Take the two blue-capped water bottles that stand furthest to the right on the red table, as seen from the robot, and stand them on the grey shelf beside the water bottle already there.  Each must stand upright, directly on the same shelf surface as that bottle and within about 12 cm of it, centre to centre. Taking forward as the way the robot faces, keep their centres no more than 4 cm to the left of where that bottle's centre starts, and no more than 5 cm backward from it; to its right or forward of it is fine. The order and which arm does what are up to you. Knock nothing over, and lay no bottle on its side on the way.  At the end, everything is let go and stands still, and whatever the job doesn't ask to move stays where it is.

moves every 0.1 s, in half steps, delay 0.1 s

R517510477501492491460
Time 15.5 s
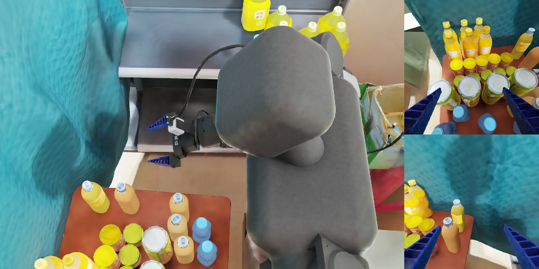C562 R460762383404527492490496599104e589712393 L476759271418554517522502598104e596700249

R537520455501484480460
R544522446503476473464
R538518448504474471483
R535516449507474472494
R534512447507474474500
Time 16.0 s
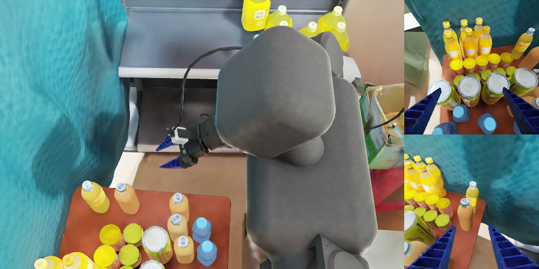C562 R469768373414547478473497596055e589708403 L476759271418554517522502598104e596700249

R536516448509472471500
R536514446509472473500
R534514447512472474500
R536516448514474474500
R535514449514474476500
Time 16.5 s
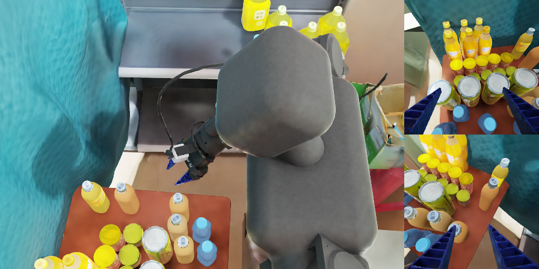C562 R480773360436569466451498587055e578707415 L476759271418554517522502598104e596700249

R536514448514472476500
R535516449517472477500
R535516449517472477500
R536514446518474479500
R535518451520474480500
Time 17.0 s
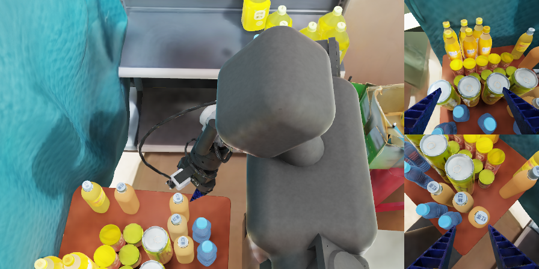C562 R490778348463586466432499573055e562715413 L476759271418554517522502598104e596700249

R534518453520476480500
R527514463518478485500
R521512469515482488500
R511508483508490493500
R508506486505494496500
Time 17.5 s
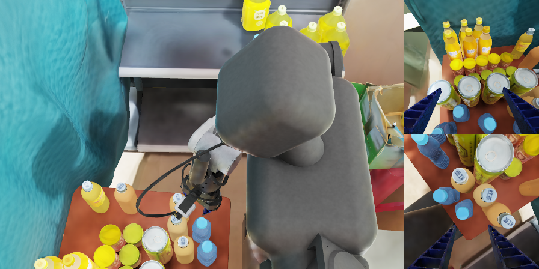C562 R497782339481595475420500560055e548722403 L476759271418554517522502598104e596700249

R512508487505496496500
R512506485506496498500
R510506488506496498500e477500496
R510506488503496497500e474498499
R508506493503494497500
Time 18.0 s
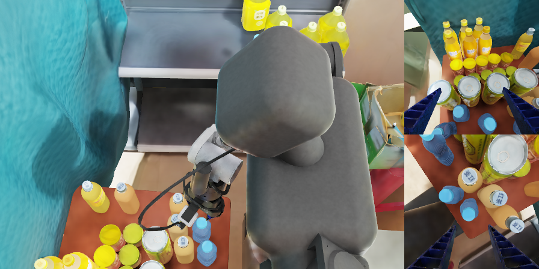C562 R500783335484596478418500557055e545723400 L476759271418554517522502598104e596700249

R510506492505496496500
R507504491
R502502495
Re491498505
Re489498506
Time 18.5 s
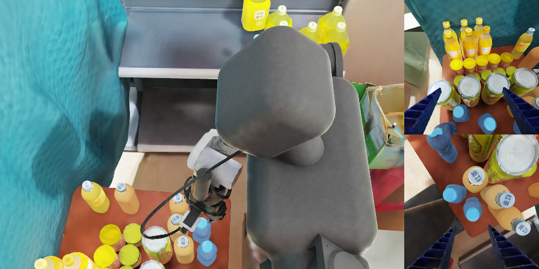C562 R501784334487597479417501555055e542724399 L476759271418554517522502598104e596700249

hold
hold
hold
R500530500
R499556503500498500500
R501552508
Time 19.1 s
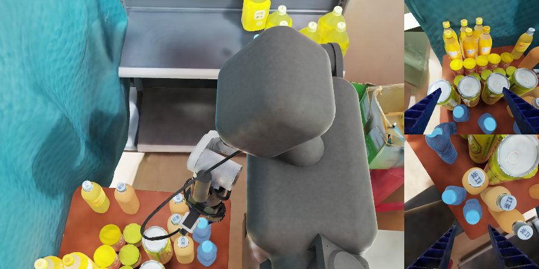C562 R501787333487597479416500555055e542723399 L476759271418554517522502598104e596700249

R502542506
R501538502
R503536503
R503530501
R502518499
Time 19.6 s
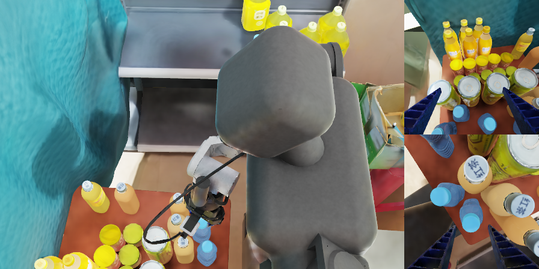C562 R501798334487597479416500554055e543723400 L476759271418554517522502598104e596700249

R502514499
R501514497
R501516497
R501514497
R502510499
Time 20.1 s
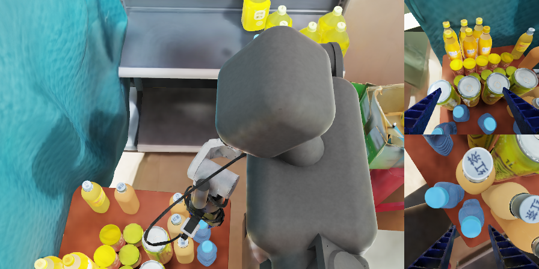C562 R501802334487597479416500555055e543724399 L476759271418554517522502598104e596700249

R502510499
R501510497
R501506497500500500460
R499502498500500500460
R500500500500500500460
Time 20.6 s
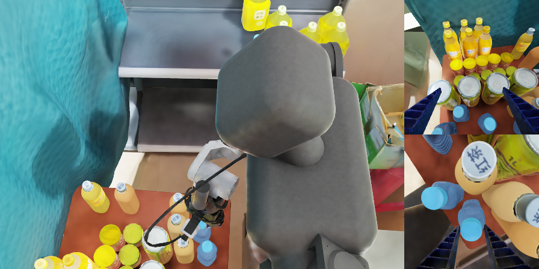C562 R501804334487597480416500555037e543724399 L476759271418554517522502598104e596700249

R500500500500500500468
R500500500500500500468
R500500500500500500468
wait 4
R500476500
R500450500
R499410503
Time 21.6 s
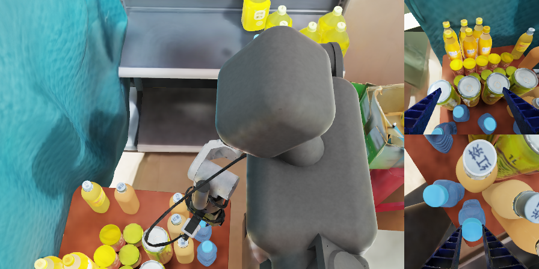C562 R502801335488597480416501554033e544723400 L476759271418554517522502598104e596700249

R498386511
R502414533
R506450551
R514470563
R512472562
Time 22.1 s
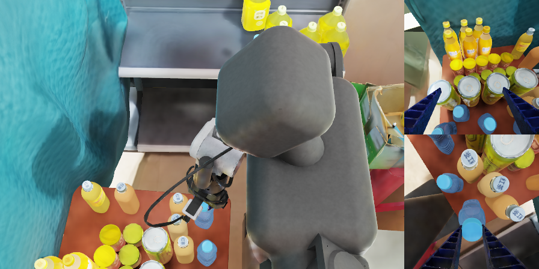C562 R503783343487597480416500554033e544720408 L476759271418554517522502598104e596700249

R507474566
R504476569e513450570
R501476566e510444569
R497476567
R494474566
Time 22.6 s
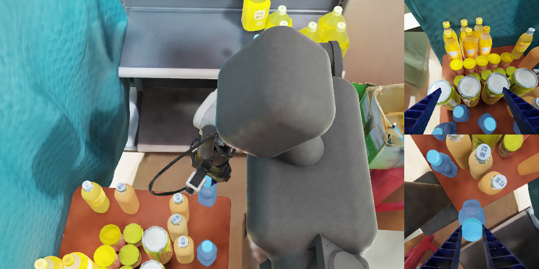C562 R506778360488597480416501554033e549708424 L476759271418554517522502598104e596700249

R492474567
R489474568
R489476568
R487474569501512502490
R485474569501522502490
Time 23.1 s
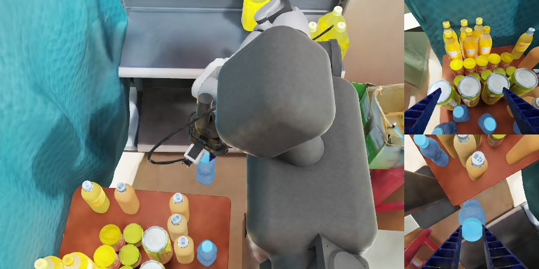C562 R504772378487597480417501556033e554692436 L476759271418554517522502598104e596700249

R484474568501526502490
R482476568501532502490
R480476569501538502490
R480476569501538502490
R479476570502538499490
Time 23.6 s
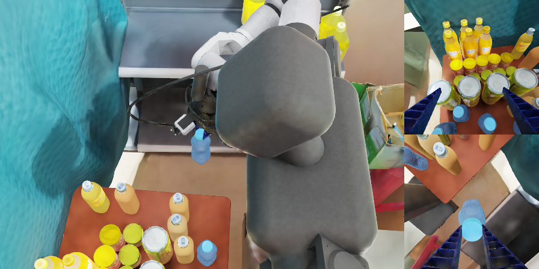C562 R500766395481597484436500577033e560678442 L476759271418554517522502598104e596700249

R479476571502540499490
R479474570501540502490
R483476570501540502490
R486478571501538502490
R489478574502538499490
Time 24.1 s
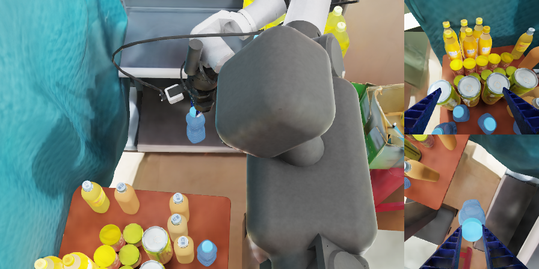C562 R496760412477597491466500594033e565671442 L476759271418554517522502598104e596700249

R493478573500540500490
R497480573501540502490
R501482572501542502490
R505482573500540500490
R505482573500540500490
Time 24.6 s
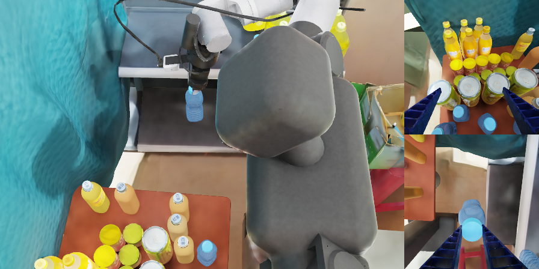C562 R495756430476597500502500600033e570670441 L476759271418554517522502598104e596700249

R510484575502540499490
R513484572500540500490
R518486572500540500490
R520486572501540502490
R524488570500540500490
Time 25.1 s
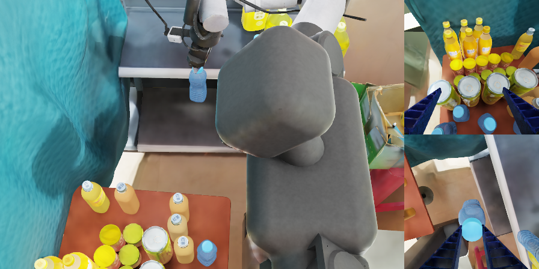C562 R498752448477597509536500593033e574670440 L476759271418554517522502598104e596700249

R525488569500542500490e508490499
R525488569502542499490e506490500
R527488569502538499490
R531490567500538500490
R533492567501540502490
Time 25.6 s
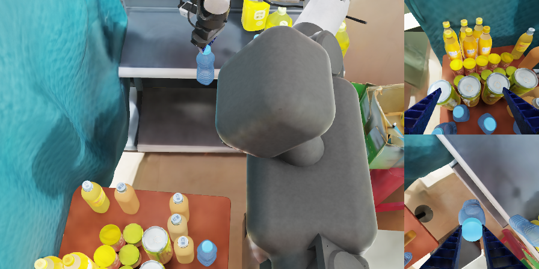C562 R505750466482597516567500574033e576670439 L476759271418554517522502598104e596700249

R537494565500542500490
R537492565500540500490
R538492563500540500490
R531492557501536502490
R520494537501524502490
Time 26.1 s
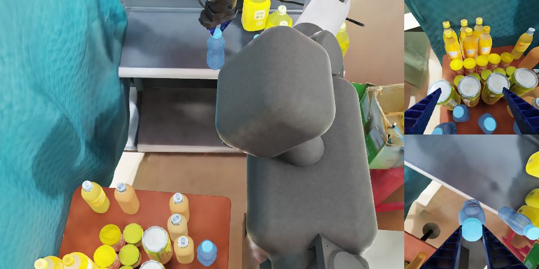C562 R515749482489597521589500546033e576670439 L476759271418554517522502598104e596700249

R515494531501514502490
R515494529500510500490
R517496528500510500490
R510496522500506500490
R509496518501506502490
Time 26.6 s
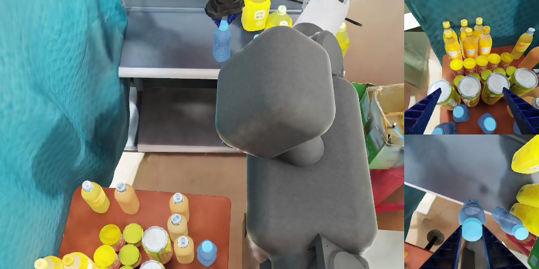C562 R520748489492597522594500534033e576670439 L476759271418554517522502598104e596700249

R504494516
R503496514501504502490
R507496512500504500490
R505496513500504500490
R502496512
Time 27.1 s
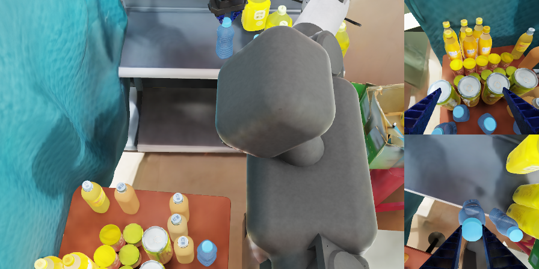C562 R523748493493597523595500530033e575670439 L476759271418554517522502598104e596700249

R498496507
R496498501
R496496501
R496498501
R496496501
R496498501
R498498501
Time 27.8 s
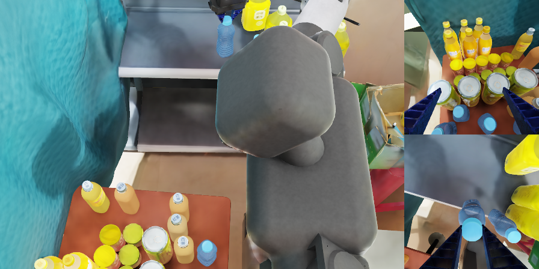C562 R523748494493597523595500530033e575670439 L476759271418554517522502598104e596700249

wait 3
R524508514
R549516529502502499490
R558518530
R556518531
R557518534
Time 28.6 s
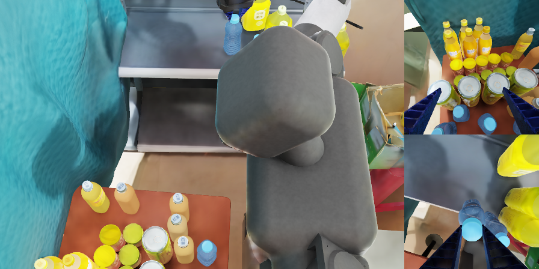C562 R530750499493597523595500530033e577671438 L476759271418554517522502598104e596700249

R555518529
R553522528
R549524529
R548526525
R528516513
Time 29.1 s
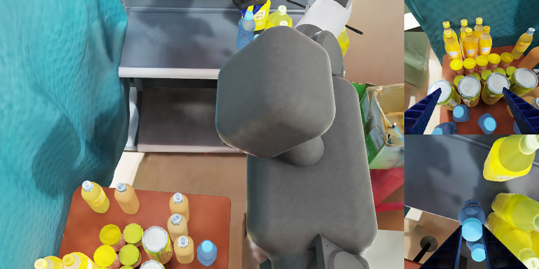C562 R543755506493597524595499530033e578673438 L476759271418554517522502598104e596700249

R512522504
R503530501
R506532500
R507526502
R504520501
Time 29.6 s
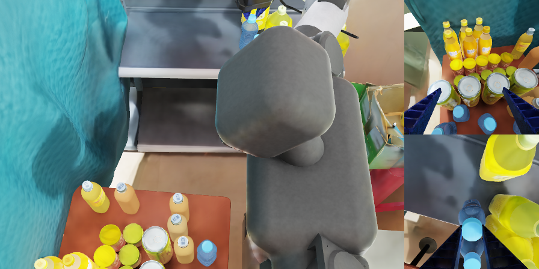C562 R546760508493597524596500529033e576675438 L476759271418554517522502598104e596700249

R504518501
R504518501
R504518501
R504518501
R504512501
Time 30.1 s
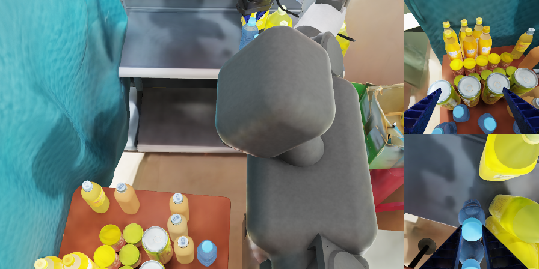C562 R546764508493597524596500529033e575677437 L476759271418554517522502598104e596700249

R504508499
R502504499
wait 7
R502502499500500500515
R502502499500500500515
R502502499498500501513
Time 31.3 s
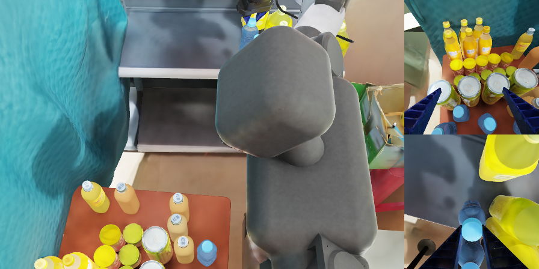C562 R547765508493597524596500529040e575678437 L476759271418554517522502598104e596700249

hold
hold
hold
hold
R493456492
R489414487
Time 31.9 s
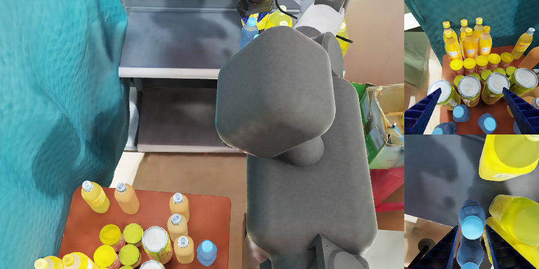C562 R547764508493597523596500528047e575678437 L476759271418554517522502598104e596700249

R469430473504492499500
R456470456504488499500
R452490445500484500500
R469492462500488500500
R469492462503484501500
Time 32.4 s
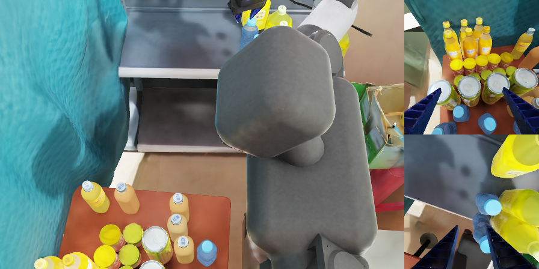C562 R537753499491597523593500536047e582671436 L476759271418554517522502598104e596700249

R463492452503478501500
R454490444503474501500
R456492444503474501500
R460494442503474501500
R460494442503474501500
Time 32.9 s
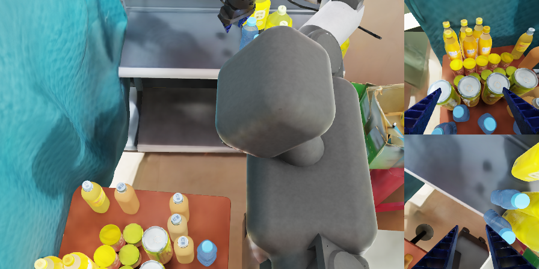C562 R527751486485596523584500554047e585671434 L476759271418554517522502598104e596700249

R459496440503474501500
R461498440503474501500
R463502439503474501500
R464502437501472502500
R465504434501472502500
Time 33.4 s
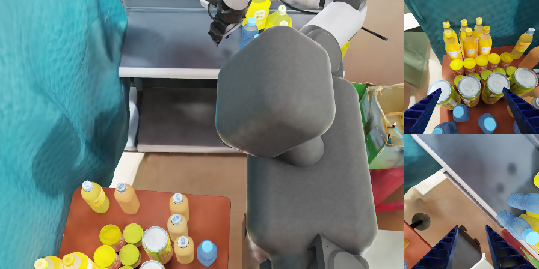C562 R517750471479596521570500572047e587671433 L476759271418554517522502598104e596700249

R466504436503474501500
R468508435501474504500
R467508433501472504500
R469508433501474502500
R468510431501474502500
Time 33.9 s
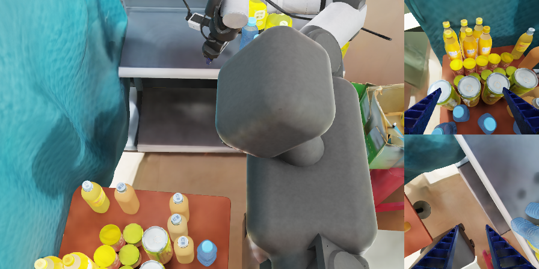C562 R509752454473595516551500586047e587671432 L476759271418554517522502598104e596700249

R471512432501472504500
R473514431501472504500
R476516430501474504500
R478516429501474502500
R480518428499472503500
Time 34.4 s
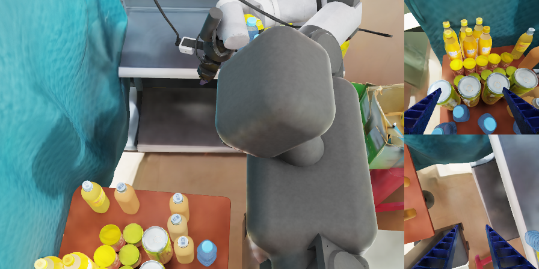C562 R502755437468594511530499595047e585673433 L476759271418554517522502598104e596700249

R478518429499472504500
R485522429499472504500
R485522429499474503500
R487524430501474502500
R489524429501472502500
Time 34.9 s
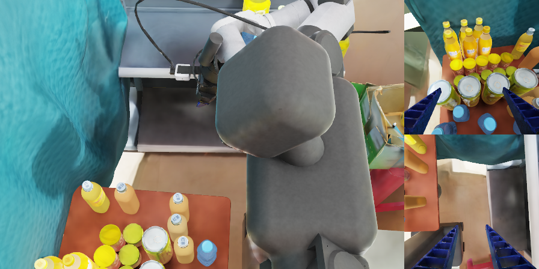C562 R498761420464593503507500600047e581677435 L476759271418554517522502598104e596700249

R493526428499472503500
R494528430499474503500
R495530427499474503500
R497528429499472503500
R499528428497474503500
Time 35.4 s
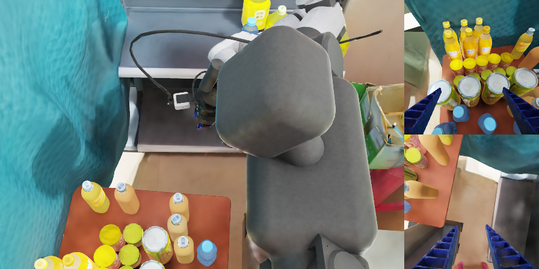C562 R497768402463593494483499598047e576685434 L476759271418554517522502598104e596700249

R499528428497474503500
R499526428499474503500
R498526430499474503500
R501526427499474503500
R502524429499474503500
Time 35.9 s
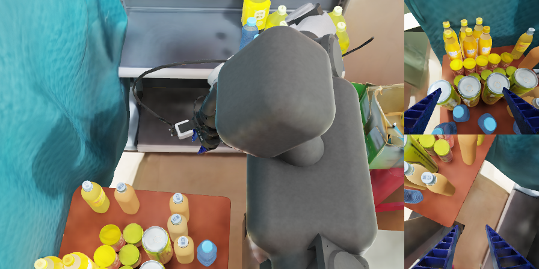C562 R497774385463592485460499592047e572694431 L476759271418554517522502598104e596700249

R504522428498474501500
R502522431498474501500
R502520429498474501500
R504520430499474503500
R506518428499474503500
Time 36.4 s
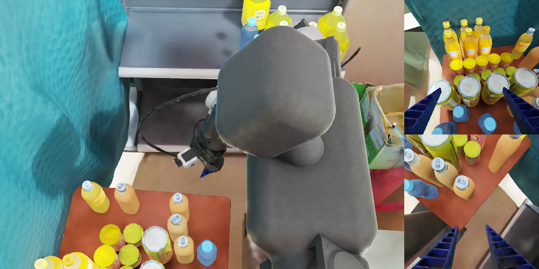C562 R498779366466591475440500580047e566704425 L476759271418554517522502598104e596700249

R507518427498474501500
R506514428496474501500
R506514430499474503500
R506512430499474503500
R507510427498474501500
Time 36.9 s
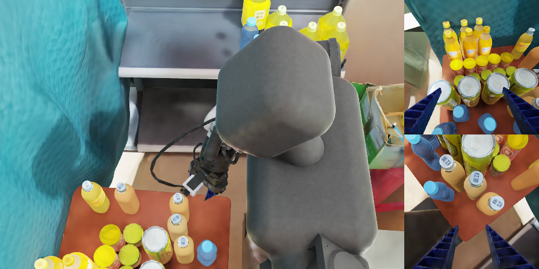C562 R500783348472590466423500563047e560712419 L476759271418554517522502598104e596700249

R508510429498474501500
R509508426498474501500
R511508430499478503500
R508504435499484503500
R510504445500488500500
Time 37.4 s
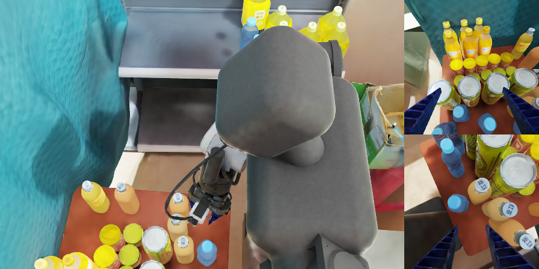C562 R502785330478589459411500546047e552719410 L476759271418554517522502598104e596700249

R505504456500490500500
R503504473500492500500
R501502480
R503502480
R504500477
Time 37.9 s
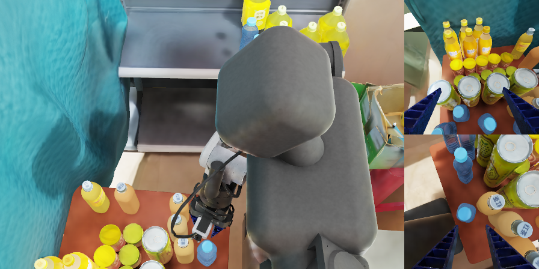C562 R504785321481589457408500540047e549722404 L476759271418554517522502598104e596700249

R502502482
R501502485
R502502487
R503500484
R501500485
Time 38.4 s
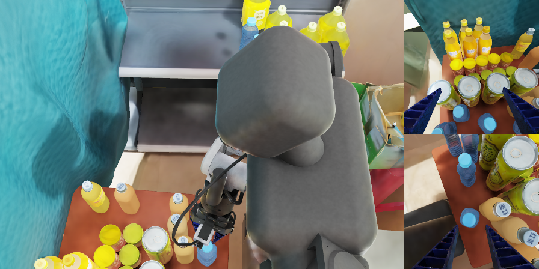C562 R504785317481589457408500540047e549724400 L476759271418554517522502598104e596700249

R499502492
hold
hold
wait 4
R502526499498498501500
R506554498
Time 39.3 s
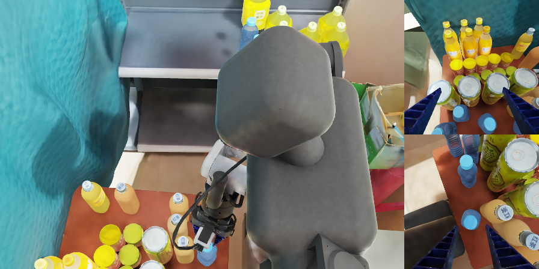C562 R504786315481588457408500540047e549724398 L476759271418554517522502598104e596700249

R508574505
R507574506
R503558503
R505542502
R503524501
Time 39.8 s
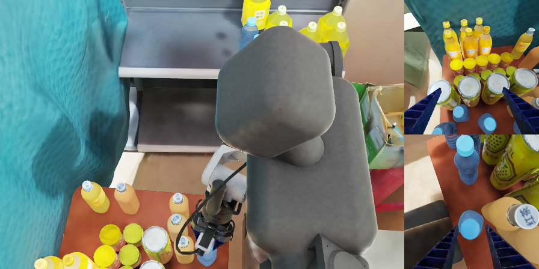C562 R505801315481588457408500539047e550724398 L476759271418554517522502598104e596700249

R503516503
R502508499500500500460
R504504499500500500460
R502500499500500500467
R503500501500500500468
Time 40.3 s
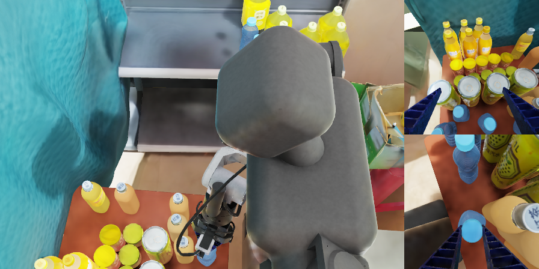C562 R505804315481588457408499539033e550724397 L476759271418554517522502598104e596700249

R503500501500500500468
R503476501
R502450499
R503420514
R509406531
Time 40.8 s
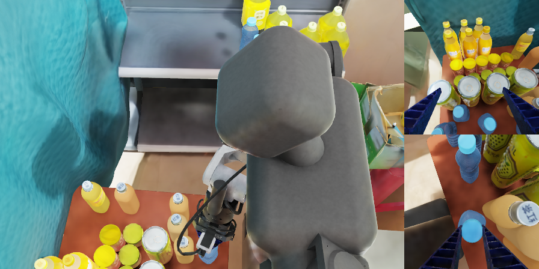C562 R506797316482589458408500539033e551724398 L476759271418554517522502598104e596700249

R507442525
R501476502
R499496498
R499496498
R499496498
R499496498
hold
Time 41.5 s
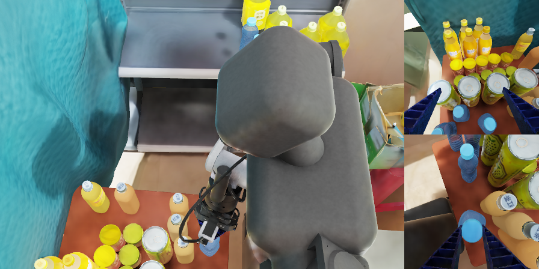C562 R507788320481588457408499539033e553722404 L476759271418554517522502598104e596700249

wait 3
R504492528
R506486557
R507486572
R501482568
R498480569
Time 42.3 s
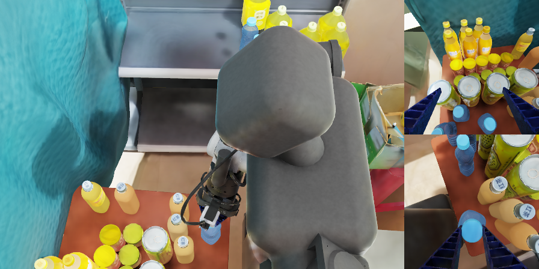C562 R508786331481588457408500539033e555716413 L476759271418554517522502598104e596700249

R492478571
R489478570
R487478569
R485478569
R485478569
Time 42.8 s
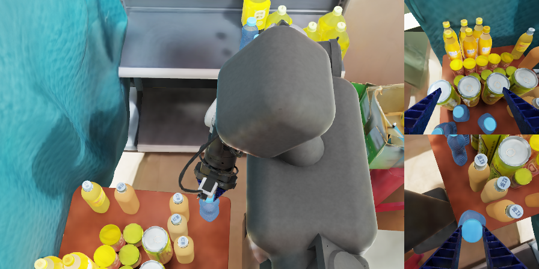C562 R507780349482588457408500539033e556703428 L476759271418554517522502598104e596700249

R482478568
R482478568
R480478569500514500490
R481480571502526499490
R485480563502526499490
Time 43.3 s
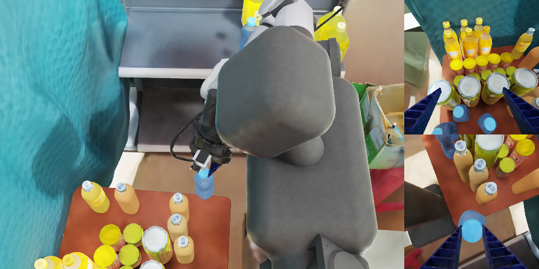C562 R502775366479588458411500545033e557687439 L476759271418554517522502598104e596700249

R484480561500530500490
R481478564501536502490
R480478569503538501490
R480478567502538499490
R480478567500540500490
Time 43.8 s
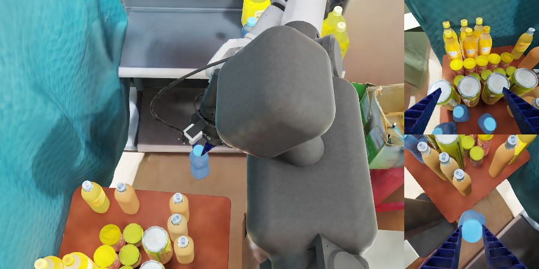C562 R498769382467588466429501571033e563675442 L476759271418554517522502598104e596700249

R480478567501540502490
R482478566503538501490
R482478568503538501490
R485480569502540499490
R487480571500540500490
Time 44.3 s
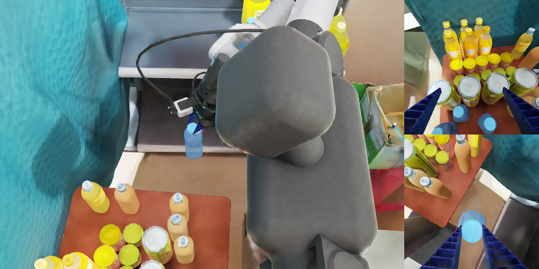C562 R493763398457588480459501591033e570668441 L476759271418554517522502598104e596700249

R488480572501540502490
R491482576502542499490
R495482574502540499490e521494492
R495482574503540501490
R500484577502542499490
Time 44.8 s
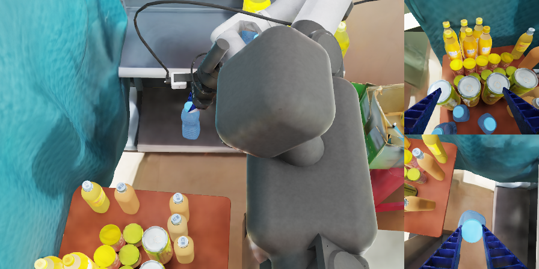C562 R491758415453588496494501600033e577666439 L476759271418554517522502598104e596700249

R502484576502540499490
R505484577502540499490
R509484578502542499490
R511484577502542499490
R513486576502540499490
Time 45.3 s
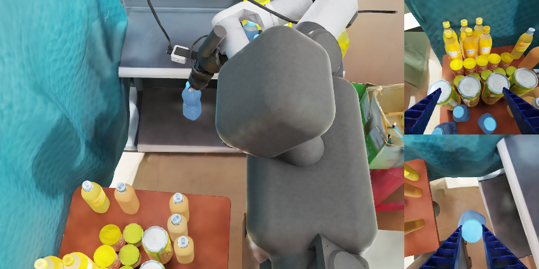C562 R492754433455588513530501595033e581668437 L476759271418554517522502598104e596700249

R517488575502540499490
R521488575502542499490
R523488575502542499490
R522488573503540501490
R526488571503540501490
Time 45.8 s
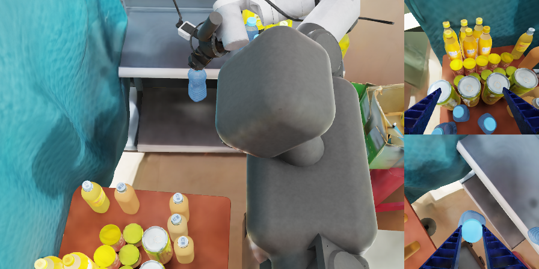C562 R497751450464589529562501578033e583669435 L476759271418554517522502598104e596700249

R529490573502542499490
R531492572500542500490
R534492569500540500490
R537492567502542499490
R539492567502542499490
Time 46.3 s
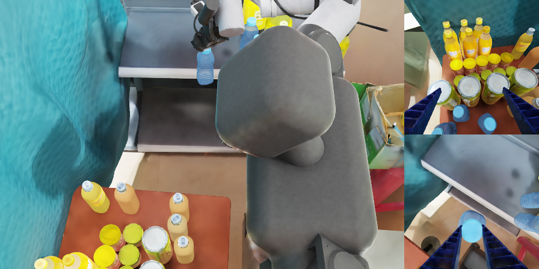C562 R505749467476589539586501551033e583671435 L476759271418554517522502598104e596700249

R540494564502540499490
R542496563502542499490e496516499
R544496563500542500490e494516500
R546496562501542502490
R547496559502536499490
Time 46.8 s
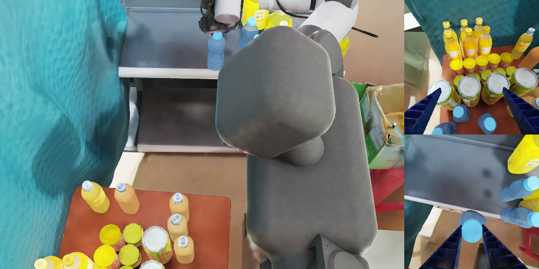C562 R516748481492589545599501517033e582673435 L476759271418554517522502598104e596700249

R543498553501526497490
R535498545502520499490
R528496537502516499490
R522498530500512500490
R518498525500508500490
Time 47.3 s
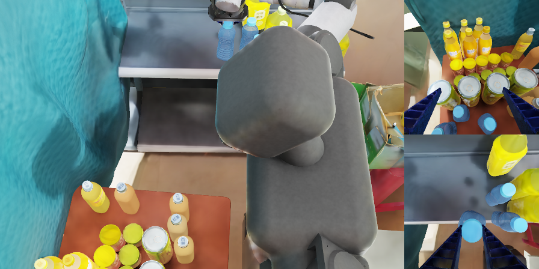C562 R525748492501589546600500497033e581674435 L476759271418554517522502598104e596700249

R514496520
R513496519
R514498516
R514500516
R514500516
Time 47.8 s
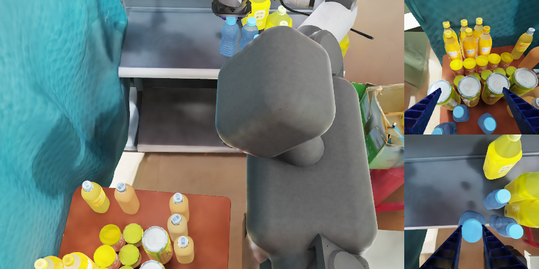C562 R527748495502589546600500495033e582673435 L476759271418554517522502598104e596700249

R514498516
R512498510
R507500506
R506500504
R505500502
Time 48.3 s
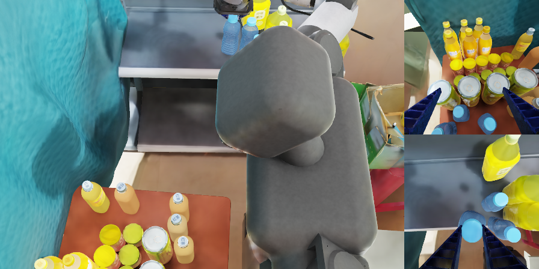C562 R529748497502589546600500495033e582673435 L476759271418554517522502598104e596700249

R505500502
R505500502
R503500503
R503500503
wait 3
R502528499
R504550499
R504556494
R499530498
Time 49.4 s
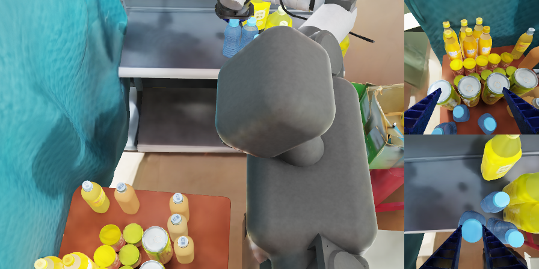C562 R530754498503588547600500495033e582676435 L476759271418554517522502598104e596700249

R497524499
R496526499
R499530496
R497524499
R497518499
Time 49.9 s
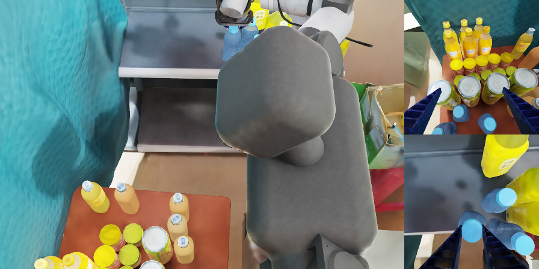C562 R530761497503588547600500495033e581679434 L476759271418554517522502598104e596700249

R497516499
R497516499
R497516499
R496514499
R497508499
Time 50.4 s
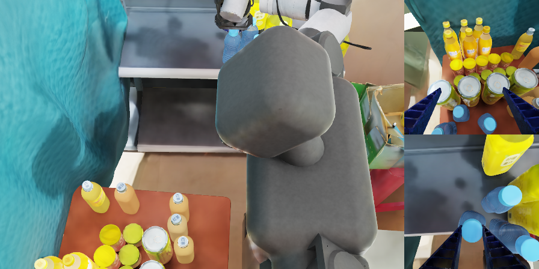C562 R530765498503588547600500495033e580681434 L476759271418554517522502598104e596700249

R497506499
R499504496
R499504496
R498504494
R498504494
R499504496
R499504496
R499504496500500500515
R499504496500500500515
R499504496498500501513
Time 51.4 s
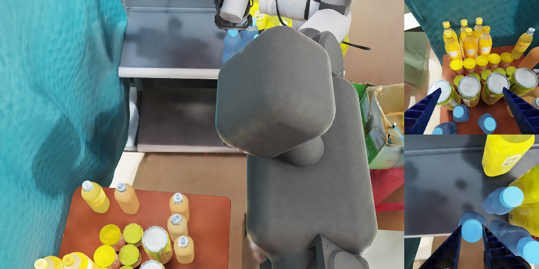C562 R530765498503588547600500495040e580681434 L476759271418554517522502598104e596700249

hold
hold
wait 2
R501470502
R500440500
R499406492
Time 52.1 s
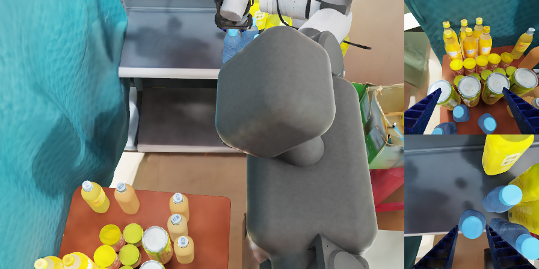C562 R530762497502589546600500494047e581679434 L476759271418554517522502598104e596700249

R500392483
R498392460502498499540
R496402437502498499540
R495410423500498500540
R495412423500498500524
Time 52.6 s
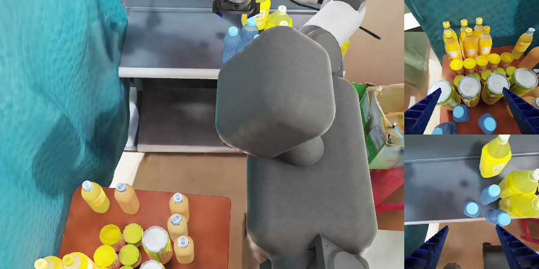C562 R529737488503588546600500494086e586670434 L476759271418554517522502598104e596700249

R499448456502498499512
R500484487
R506500498
R504500499
R504500499
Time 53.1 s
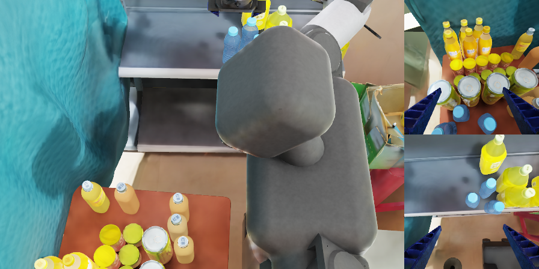C562 R528728480502588547600500495103e588667433 L476759271418554517522502598104e596700249

R504502499
hold
hold
hold
hold
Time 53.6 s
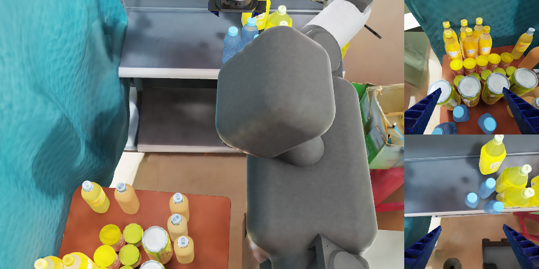C562 R529728480502588547600500495103e588667432 L476759271418554517522502598104e596700249

hold
hold
hold
hold
hold
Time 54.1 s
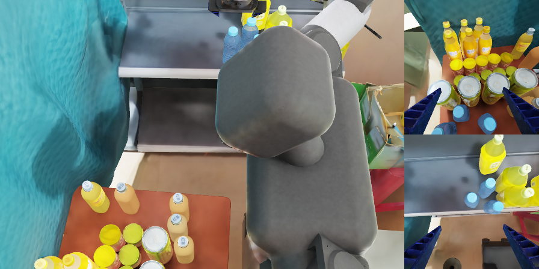C562 R529728480502588547600500495103e588667432 L476759271418554517522502598104e596700249

done
